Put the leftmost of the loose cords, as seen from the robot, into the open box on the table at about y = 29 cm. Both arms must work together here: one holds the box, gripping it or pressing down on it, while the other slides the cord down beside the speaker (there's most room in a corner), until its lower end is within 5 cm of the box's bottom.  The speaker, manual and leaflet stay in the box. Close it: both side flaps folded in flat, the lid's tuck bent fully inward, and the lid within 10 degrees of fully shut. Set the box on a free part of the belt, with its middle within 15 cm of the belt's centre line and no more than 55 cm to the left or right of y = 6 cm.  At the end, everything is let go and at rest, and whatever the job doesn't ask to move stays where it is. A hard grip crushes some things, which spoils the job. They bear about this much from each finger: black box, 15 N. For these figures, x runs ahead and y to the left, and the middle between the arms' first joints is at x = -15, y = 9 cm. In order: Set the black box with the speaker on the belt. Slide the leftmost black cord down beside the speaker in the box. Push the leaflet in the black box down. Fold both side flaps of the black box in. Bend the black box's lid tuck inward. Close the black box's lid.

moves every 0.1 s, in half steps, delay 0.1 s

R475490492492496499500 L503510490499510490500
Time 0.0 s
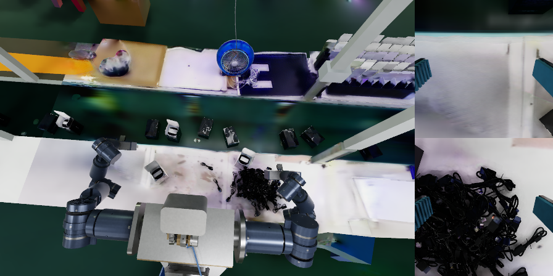C570 R597789300501597526600500496092e625765249 L388786338503596528600499493092e363766281

R451474488486490499500 L507518483501520482500
R419466484482482499495e485454601 L510530469504530474500
R396466480480476499495e494430613 L511536459505538465500e444520398
R392474482484470497492 L512534451511536465500e455520383
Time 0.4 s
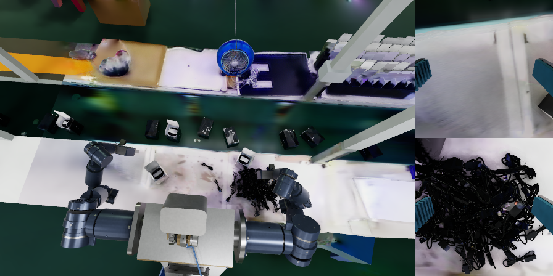C570 R584784296500599513600499504089e619761262 L391791332524594526595483474092e359770269

R385482489490468499492 L512530449518534469500
R381496495494464500492e437468567 L516528445522532470500
R382506503498462500492e448462558 L518526443526530472500
R387518512502460500492 L521522438530524474500
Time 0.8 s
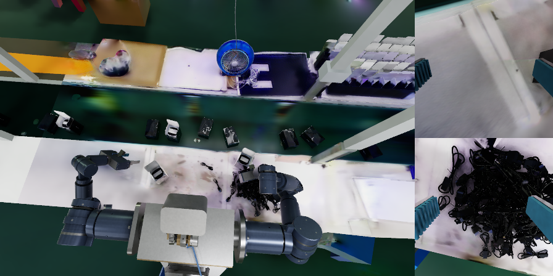C570 R560783293499600505596499528078e608753279 L394798321552581527578469446092e354773243

R385526521504458502493 L525516436532520476500
R390536530504458502492e450474530 L529512438535516481500
R394540536504458502493e450476526 L533510437537514483500e576490386
R401544545504458502493 L539504437539508485500e590482391
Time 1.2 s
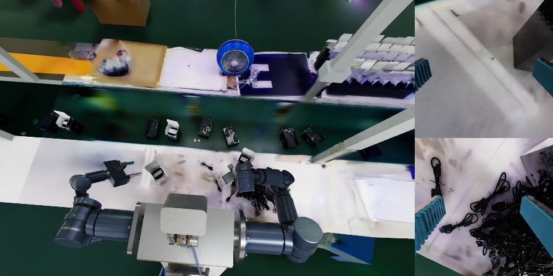C570 R534792299497600506580499560066e594748286 L401802305570561537561476424092e366772214

R403548549502458504495 L544500439539504485500
R408550555502458504500 L550498442537500487500
R410550559502458504500e440490506 L554496444535498489500
R429540549500468504500e450490504 L547496458529496492500
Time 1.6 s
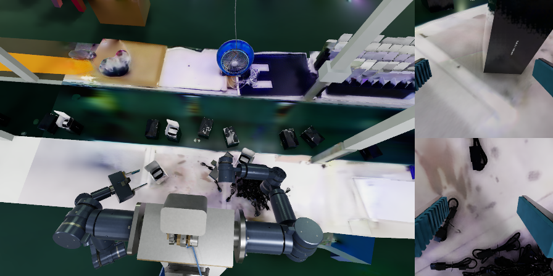C570 R516802308494600505559499581062e585745289 L411802294576543548557491418092e382767197

R447530538500478504500 L538496471522494494500e576472470
R472514522500488502500 L519496487510496497500e545488491
R491500509 L502498500
R498494504 L498498504
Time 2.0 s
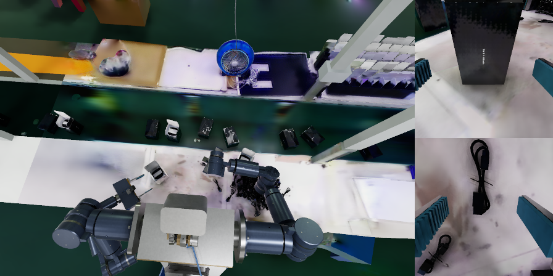C570 R507808314491600504548501588062e578744289 L417801288576534556559499419092e396762190

R500494504 L498498504
R500496504 L498498504
R500496504 L498498504
R498496502
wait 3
R508510493500500502495 L511506507
R515518487500498502495 L523514514
R519526485500498500492 L534518522
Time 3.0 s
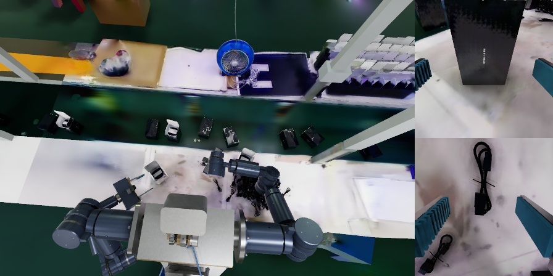C570 R507808313490599504546501589059e579744289 L418802289576534555559499419092e396762190

R517532485500500500492 L538522527
R511532489500500500492e520500501 L538520527
R506530496500500500492e515492507 L536518527
R504522502500500500492 L530514524500498500495
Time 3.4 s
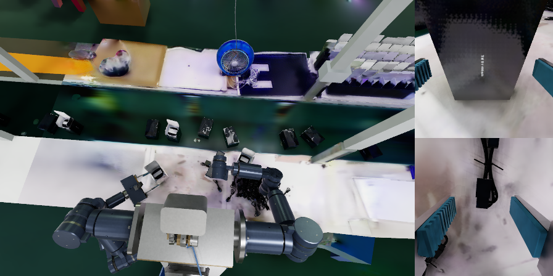C570 R510814311490599504546501589048e583747288 L426806295576534555559499419092e402765194

R502520500500500498492 L523510518500498500495
R500510500500500500492 L513506509500500500492e492500497
R498502500500500500494 L502502504502500500492e483500491
L498500498500500500492
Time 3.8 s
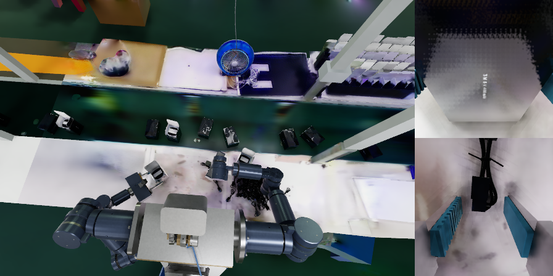C570 R511817311491599504546500589037e584747288 L430808298576534556560499420083e405766197

L500500500500500500492
L500500500500500500492
L500500500500500500492
L500500500500500500492
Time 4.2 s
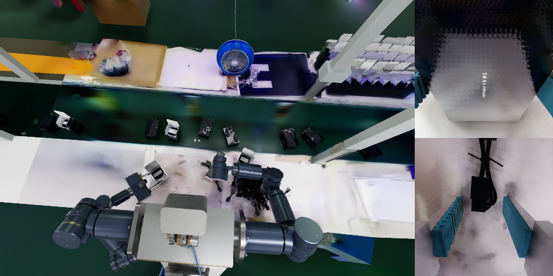C570 R511818311491599504546500589036e584747288 L430808298576533556560499420070e404766196

L500500500500500500494
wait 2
R500502500
R500504500 L500500500500500500506
R498504500
R498504500
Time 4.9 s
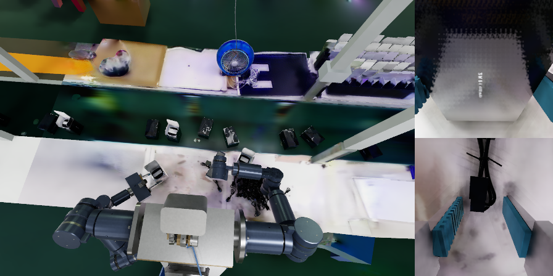C570 R511818311491600504546500589036e584746288 L430808298576533556560499420068e404766196

R500504500e505484512
R500504502e507482514
hold
R500502500
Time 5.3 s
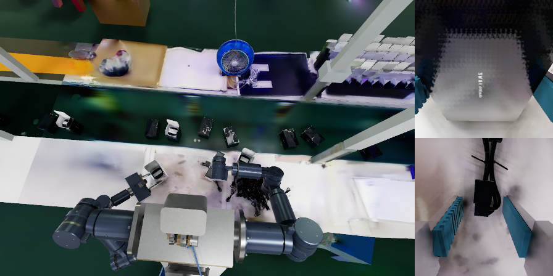C570 R510819311491599504546500589036e584745289 L430808298576533556560499420068e404766196

R500504500
R500506500
R500506500
R500500500
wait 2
R502498500
R502496498
hold
R500500500500500500492
R500500500500500500492
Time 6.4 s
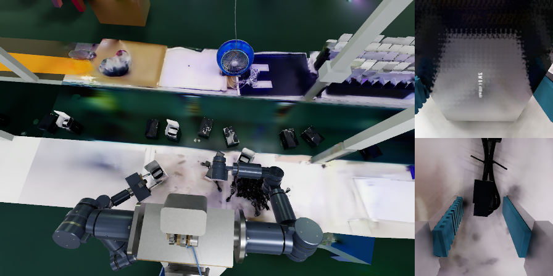C570 R510819311491599504546500589034e584745289 L430808298576533556560499420068e404766196

R500500500500500500485
R500500500500500500485
R500500500500500500490
R500500500500500500492
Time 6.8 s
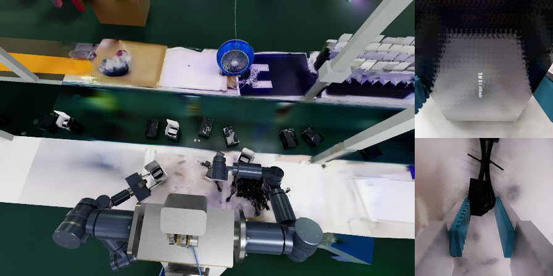C570 R510819311491599504546501589022e584745289 L430808298576533556560499420068e404766196

R500500500500500500492
hold
R492490503500520506490 L502492502
R484480505501540510490 L504484504
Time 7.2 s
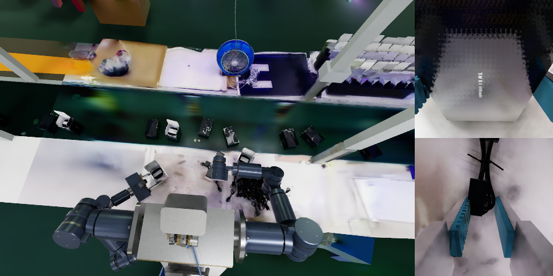C570 R510818311490599505549501587022e584745289 L430808298576534556560499420068e404765196

R479470510501562518490 L513482511500496500500
R473462510500578522490 L521480518500494500500
R471458510496582526490 L534484530500492500500e522492496
R469458510494582529490e491544463 L545492539500490500500e524492496
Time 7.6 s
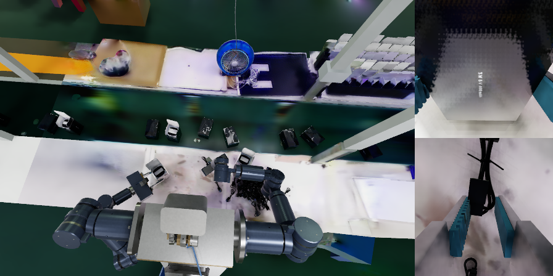C570 R506812313481597512585510552022e585750286 L433804301574534558562500421068e409764197

R471460510492580531490e487546459 L551500542500488500500
R471458508490578533490 L554498546500486500500
R471456508486578533490 L554498548500486500500e547486511
R471456508485576535490 L554498548500488500500e531490506
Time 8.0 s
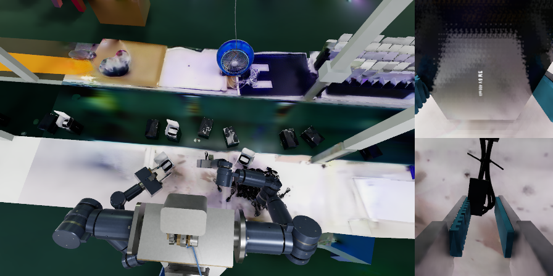C570 R499801316468592523592536485022e583759277 L446803312567534566570499429068e420762199

R471456510483574537490 L553500544502488500500
R471456510479574540490 L554498548502486500500
R469456508477572542490 L551500544500488500500e498504500
R471456508475570544490e449532440 L551500542500488500500e494510502
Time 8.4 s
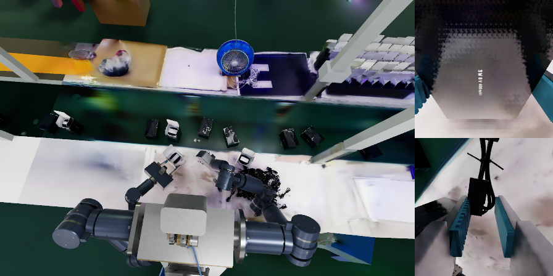C570 R493793318458586530561551440022e577765269 L456804321562534571576499434068e425760200

R471454508473568546490e447528438 L539504533500490500500
R470454506471568546490 L530506526500494500500
R471454508468564549490 L519508519e488512507
R471452508466562551490 L513510513502498500500e476516502
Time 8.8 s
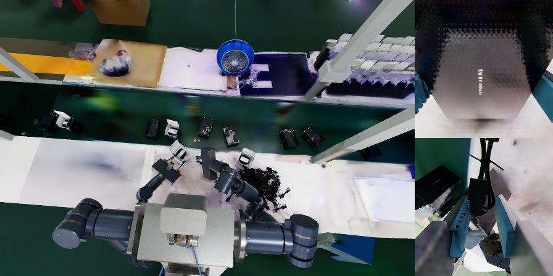C570 R487783320448577538503546411022e566770257 L463805327557535574579498439068e425761201

R473452508464560551490 L507514508
R472452506464558553490e467502462 L504514506500498502500
R476460506469546544490e489502481 L504510504
R484472505476532532490 L502508504e458522499
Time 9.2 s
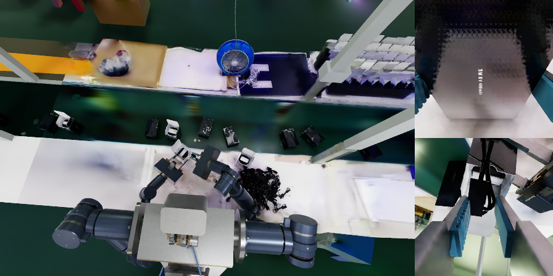C570 R481773322439566544450512414022e557771247 L465808328556534575580499440068e422764202

R492484503487516517490 L500506502e456522497
R496494500498504504490e504502502
Re511502507
hold
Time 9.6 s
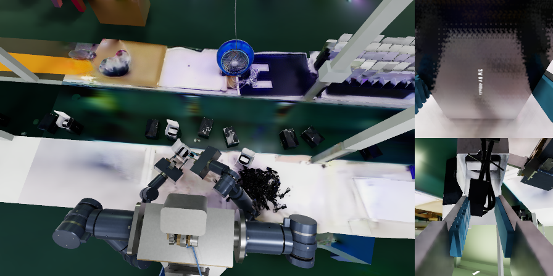C570 R480770322437563546440499420022e556771245 L465808329556534575580499441068e417766202

hold
hold
R489494511511500511490
R475488520520500521490
R464488529528500530490e558528468
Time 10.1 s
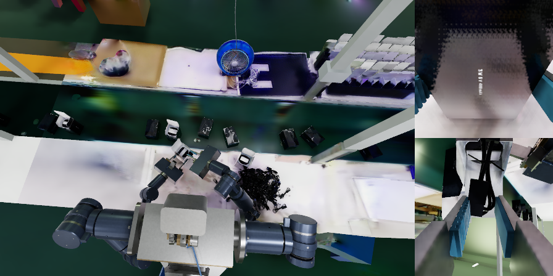C570 R478768324433556550441501420022e558772243 L465808329556534575580499441068e417766202

R457486537537498535490e562526465
R455500539536496529490
R451506540534498526490
R460516531525498518490
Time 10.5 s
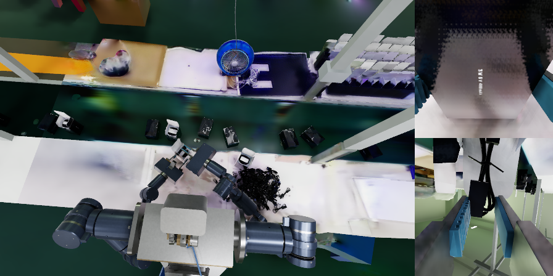C570 R468767333423525559441508420022e567776237 L465808329556534575580499441068e417766202

R470522522519498511490
R483524513510500505490
R494526504
R496526502
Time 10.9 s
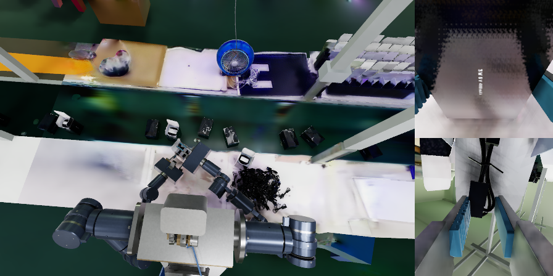C570 R463772337422513561441513421022e568776237 L465808329556534575580499441068e417766202

R494526502
R496528502
R498532500
R500536500496500502490
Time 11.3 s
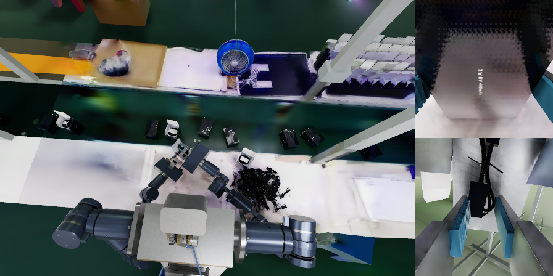C570 R462778337422513561440513421022e568777236 L465808329556534575580499441068e417766202

R500540500492500503490
R500540500492500503490
R502538500492500505490
R502532500492500505490
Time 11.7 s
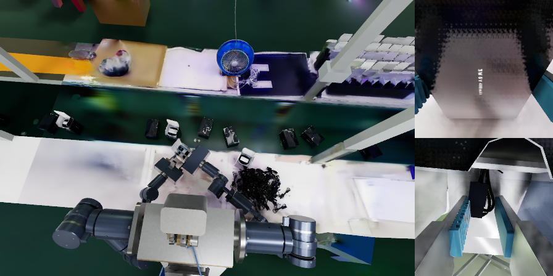C570 R462785337421514560440508420022e568777236 L465808329556534576580499441068e417766202

R502526500494500502490
R500514500
R500504500
hold
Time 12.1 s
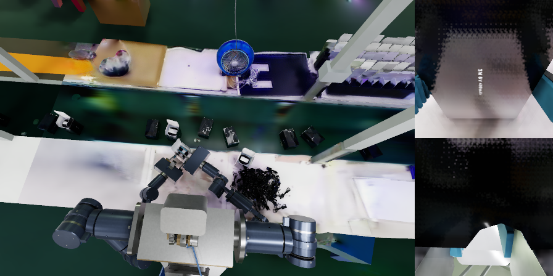C570 R462789337421514560440504420022e569777237 L465808329556534576580499441068e417766202

hold
R500500500500500500514
R500500500500500500506
hold
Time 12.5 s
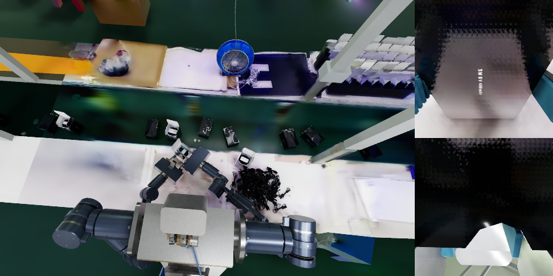C570 R462789337421514560440504420030e569777237 L465808329556534576580500441068e417766202

hold
hold
hold
hold
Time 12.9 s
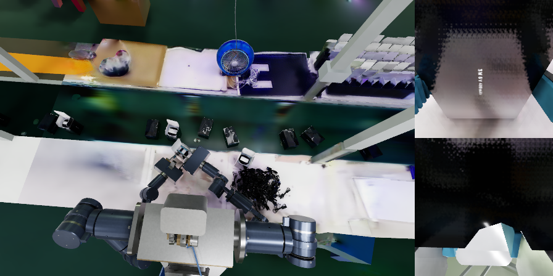C570 R462789337421514560440504420028e569777237 L465808329556534576580500441068e417766202

R500488498494500500500
R502474498488500503500
R506456496490500497500
R508444495491500491500
R511450491491500491500
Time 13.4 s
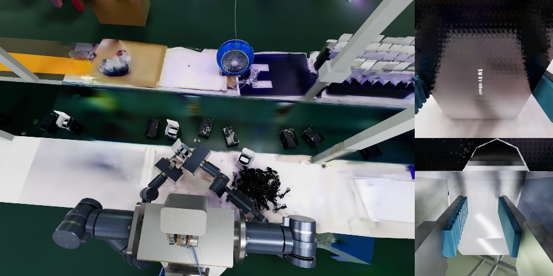C570 R463783336421520558440500420028e569777237 L465808329556534576580500441068e417766202

R515462489493500490500
R515482491493500488540
R515494491491500489540
R514504493493500490540
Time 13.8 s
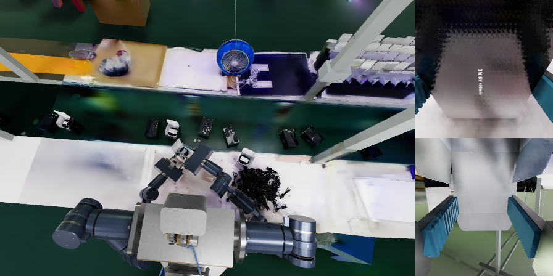C570 R466777334423530557441500420055e567776237 L465808329556534576580500441068e417766202

R510510493495500492526
R504518496496500496512
R500524500e512502503
R498526498500500500460e514502501
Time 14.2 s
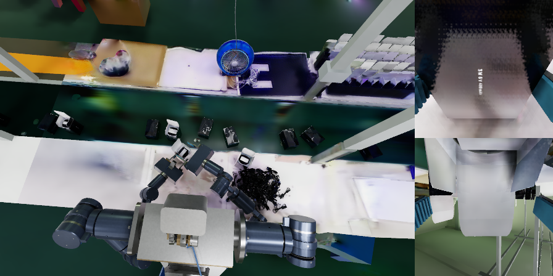C570 R468780333425535556440499420092e567776238 L465808329556534576580500441068e417766202

R500524498502500498460
R498514496500500500460
R498508496500500500468
R498510496500500500481
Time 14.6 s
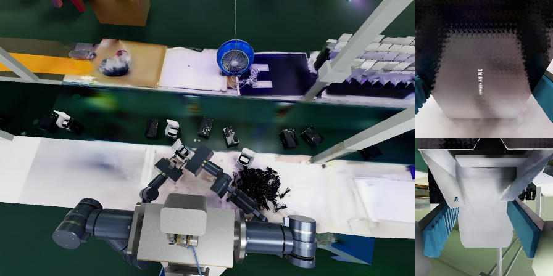C570 R467783333425535556440500420038e569776238 L465808329556534576580500441068e417766202

R498512496500500500493
R498516498
R498520498
R500516500
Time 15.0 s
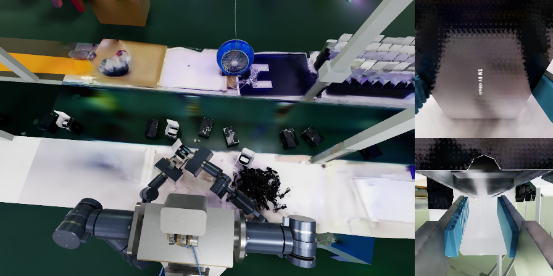C570 R467786332425535556440500420026e569777237 L465808329556534576580500441068e417766202

R500512500
R500506500
hold
hold
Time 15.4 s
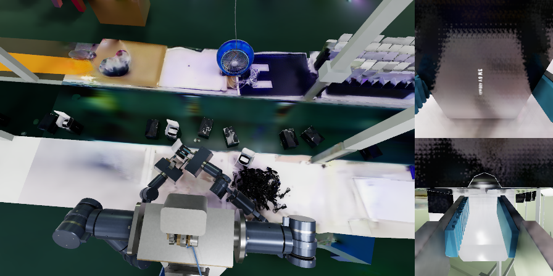C570 R467788332425534556440500420026e569777236 L465808329556534576580500440068e417766202

hold
R498480500502500504500
R498460500504500506500
R494424504509500511500
R489398509513500517500
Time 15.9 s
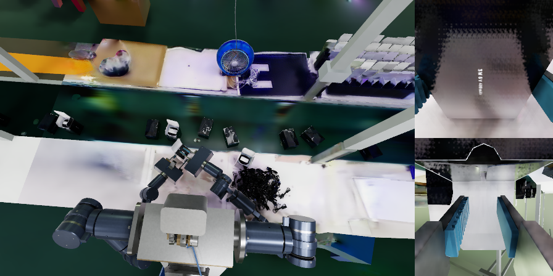C570 R467782332424531557440500420026e569777236 L465808329556534576580500440068e417766202

R479404516513500519500
R472414522513500519500
R458444531511500515500
R447472538507500510500
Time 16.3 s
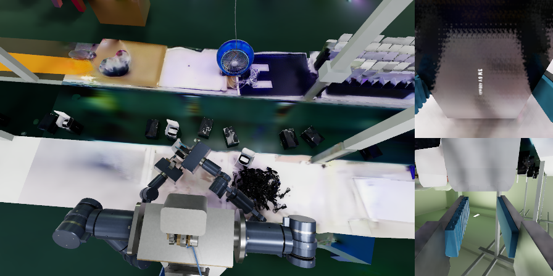C570 R461765336421516559440500420026e565775239 L465808329556534576580500440068e417766202

R447496538504500506500
R451512536504500506500
R471522520
R490528507
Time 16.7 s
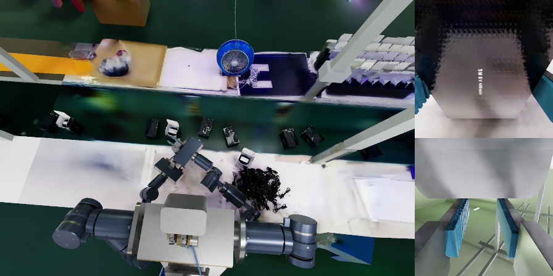C570 R450765343420510559440500420026e559772245 L465808329556534576580500440068e417766202

R504526498
R510522493
R511520491
R509518491
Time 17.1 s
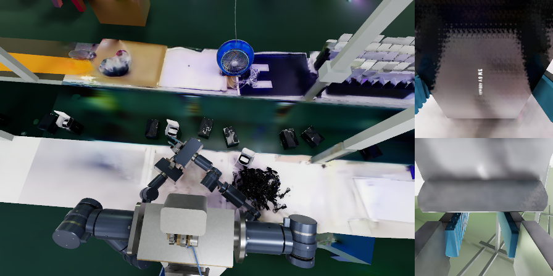C570 R452770343420509560440500420026e559772244 L465808329556534576580500440068e417766202

R508514495
R506510498
R502506498
hold
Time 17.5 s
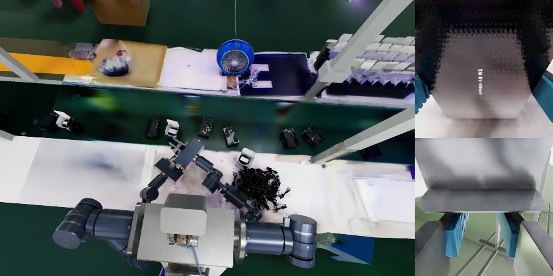C570 R453770342420508560440500420026e560773243 L465808329556534576580500440068e417766202

hold
hold
R498500502482500479500
R496498502467500458500
R488508507462500449500
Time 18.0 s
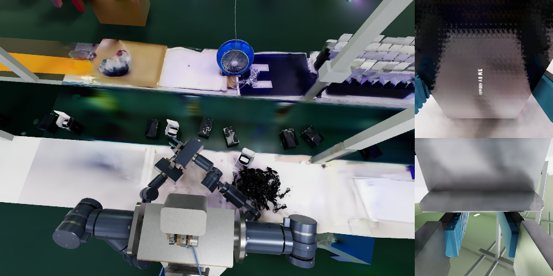C570 R453772342422522558440500420026e558770247 L465808329556534576580500440068e417766202

R479514516464498449500e451420618
R487516509469498454500e466416615
R502516504475500460500
R519504487482500475500
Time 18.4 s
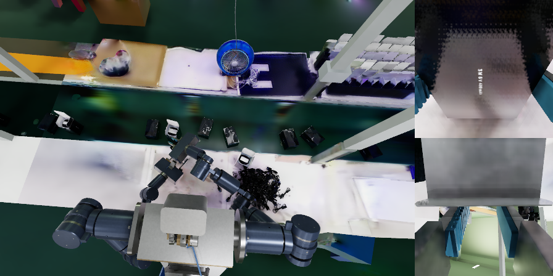C570 R451776344437561547440500420025e549758265 L465808329556534576580500440068e417766202

R532490474491500489500e522490528
R542492469e546514519
R550500468
R550512466502500502500
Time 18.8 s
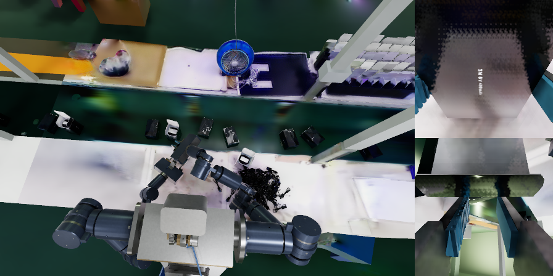C570 R457775338442569543440500420025e552755270 L465808329556534576580500440068e417766202

R546522467504500506500e563546479
R540536471507500510500e572552471
R534542477511500513500
R523546484511500515500
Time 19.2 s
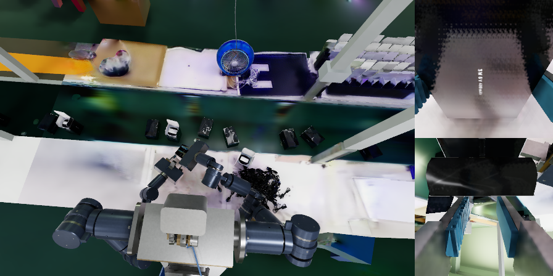C570 R466780332439564546440500420025e564765264 L465808329556534576580500440068e417766202

R513548491509500515500
R508538495509500513500
R504526496509500511500
R502512498504500506500
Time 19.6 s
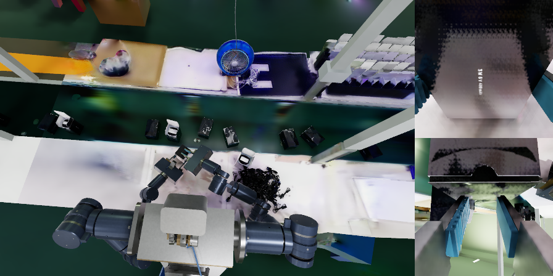C570 R469787331432553550440500420025e573773254 L465808329556534576580500440068e417766202

R502504498
hold
hold
R504484498
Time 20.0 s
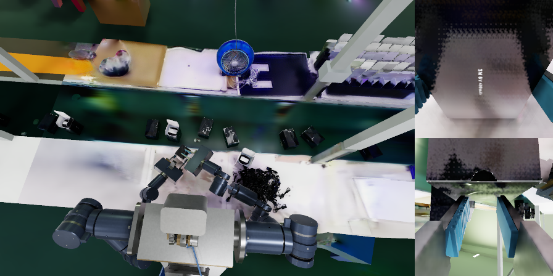C570 R469788331431551551440500420025e574774252 L465808329556534576580500440068e417766202

R506464496
R521450488 L500490500e482506497
R537442483 L500482500e480506496
R551452482 L472480504502496500500
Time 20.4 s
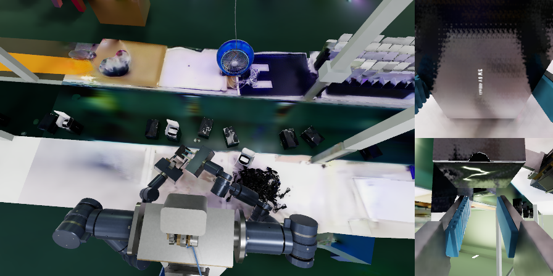C570 R472781328431552551441500419025e575773253 L465807329556535575580499441068e415767202

R557462486 L444482508502492500500
R547476490 L406480509504490502500e437514487
R534486495e511506489 L376476511504486502500e415516484
R518494499e501504490 L367476514504486506500
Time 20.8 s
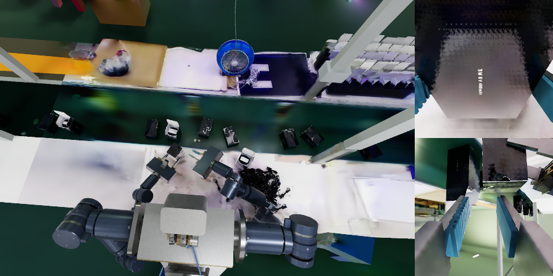C570 R482774326431552551441500420025e581774253 L450803331551533579584500446068e407769200

R504498498 L367480514504486506500
L365484516504486506500
L365486520502486506500
L368488528502484506500
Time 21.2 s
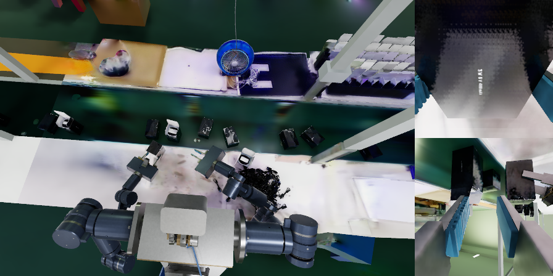C570 R484773326432552551440500420025e581774252 L421800334540533585590505456068e391770198

L368490534503484508500
L375496549500484506500e431512537
L380500565498484504500e436518555
L405506591500486500500
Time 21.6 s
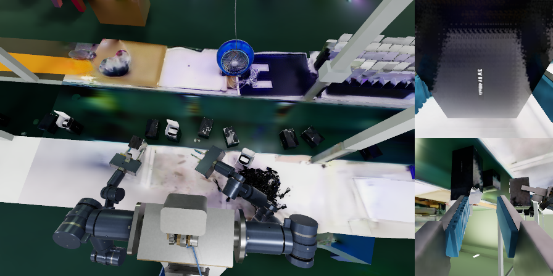C570 R484773326432552551440500420025e581774252 L394800342528535589594508467068e378772204

L426512610500486496500
L461516625499488492500
L488520633499490488500
L504516606499494490500
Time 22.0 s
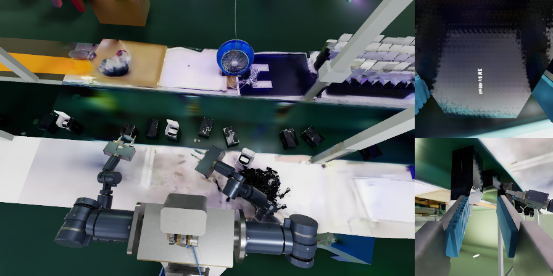C570 R484773326432552551440500420025e581774252 L381804366521536591597504476068e374778224

L511506573501496492500
L509512535
L503516512
L500518502
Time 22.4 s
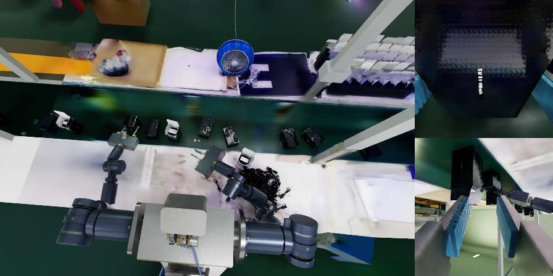C570 R484773326432552551440500420025e581774252 L382807378520535592598499479068e376780238

L500514500
L500508500
hold
hold
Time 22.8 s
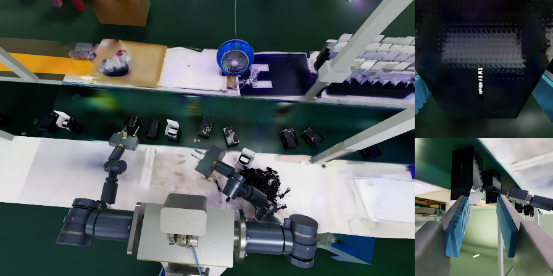C570 R484773326432552551440500420025e581774252 L382808379520533592598499479068e376780238

hold
L500502498498500500524
L502502498498500500524
L502500500500500500510
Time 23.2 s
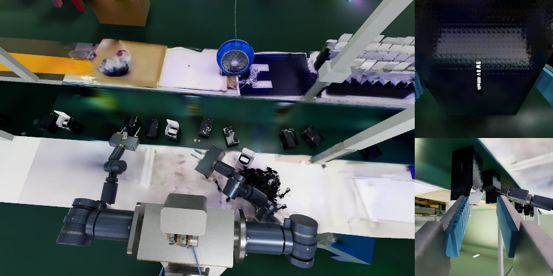C570 R484773326432552551440500420025e581774252 L382809379520534592598499479087e376780238

hold
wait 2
L497496492
L497494484
L491482459
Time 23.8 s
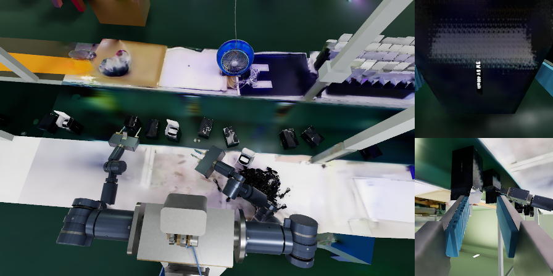C570 R484773326432552551440500420025e581774252 L382809378520534592598500479092e376780236

L485470435
L484464425
L484460423
L487466439
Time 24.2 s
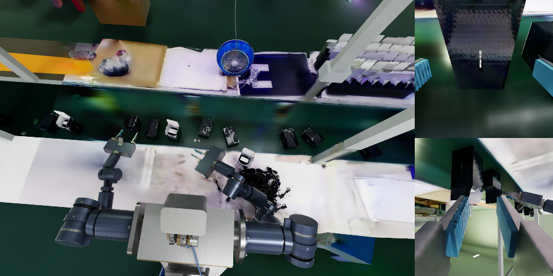C570 R484773326432552551440500420025e581774252 L379801365520534592598499479092e375779225

L491474457
L494486478
L498498494
hold
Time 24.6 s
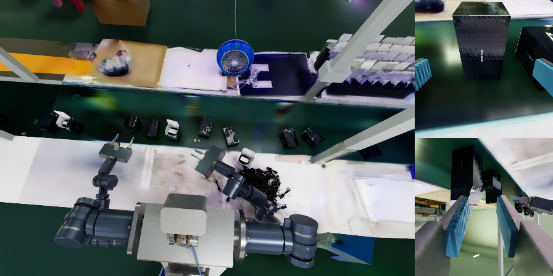C570 R484773326432552551440500420025e581774252 L377797357520534592598499479092e374777217

hold
hold
hold
hold
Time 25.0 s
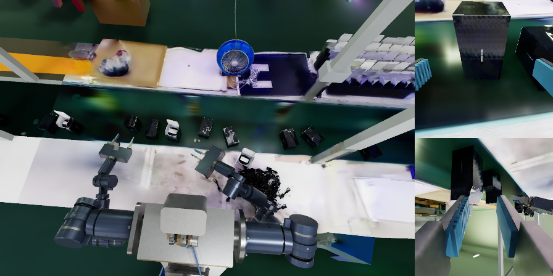C570 R484773326432552551440500420025e581774252 L377797357520534592598499479092e374777217

hold
hold
hold
hold
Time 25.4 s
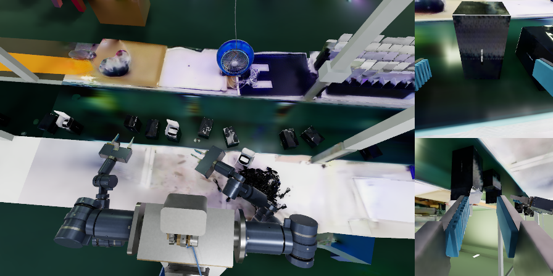C570 R484773326432552551440500420025e581774252 L377797357520534592598499479092e374777217

hold
hold
hold
hold
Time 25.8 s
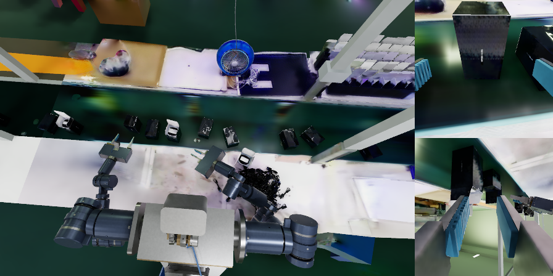C570 R484773326432552551440500420025e581774252 L377797357520534592598499479092e374777217

done
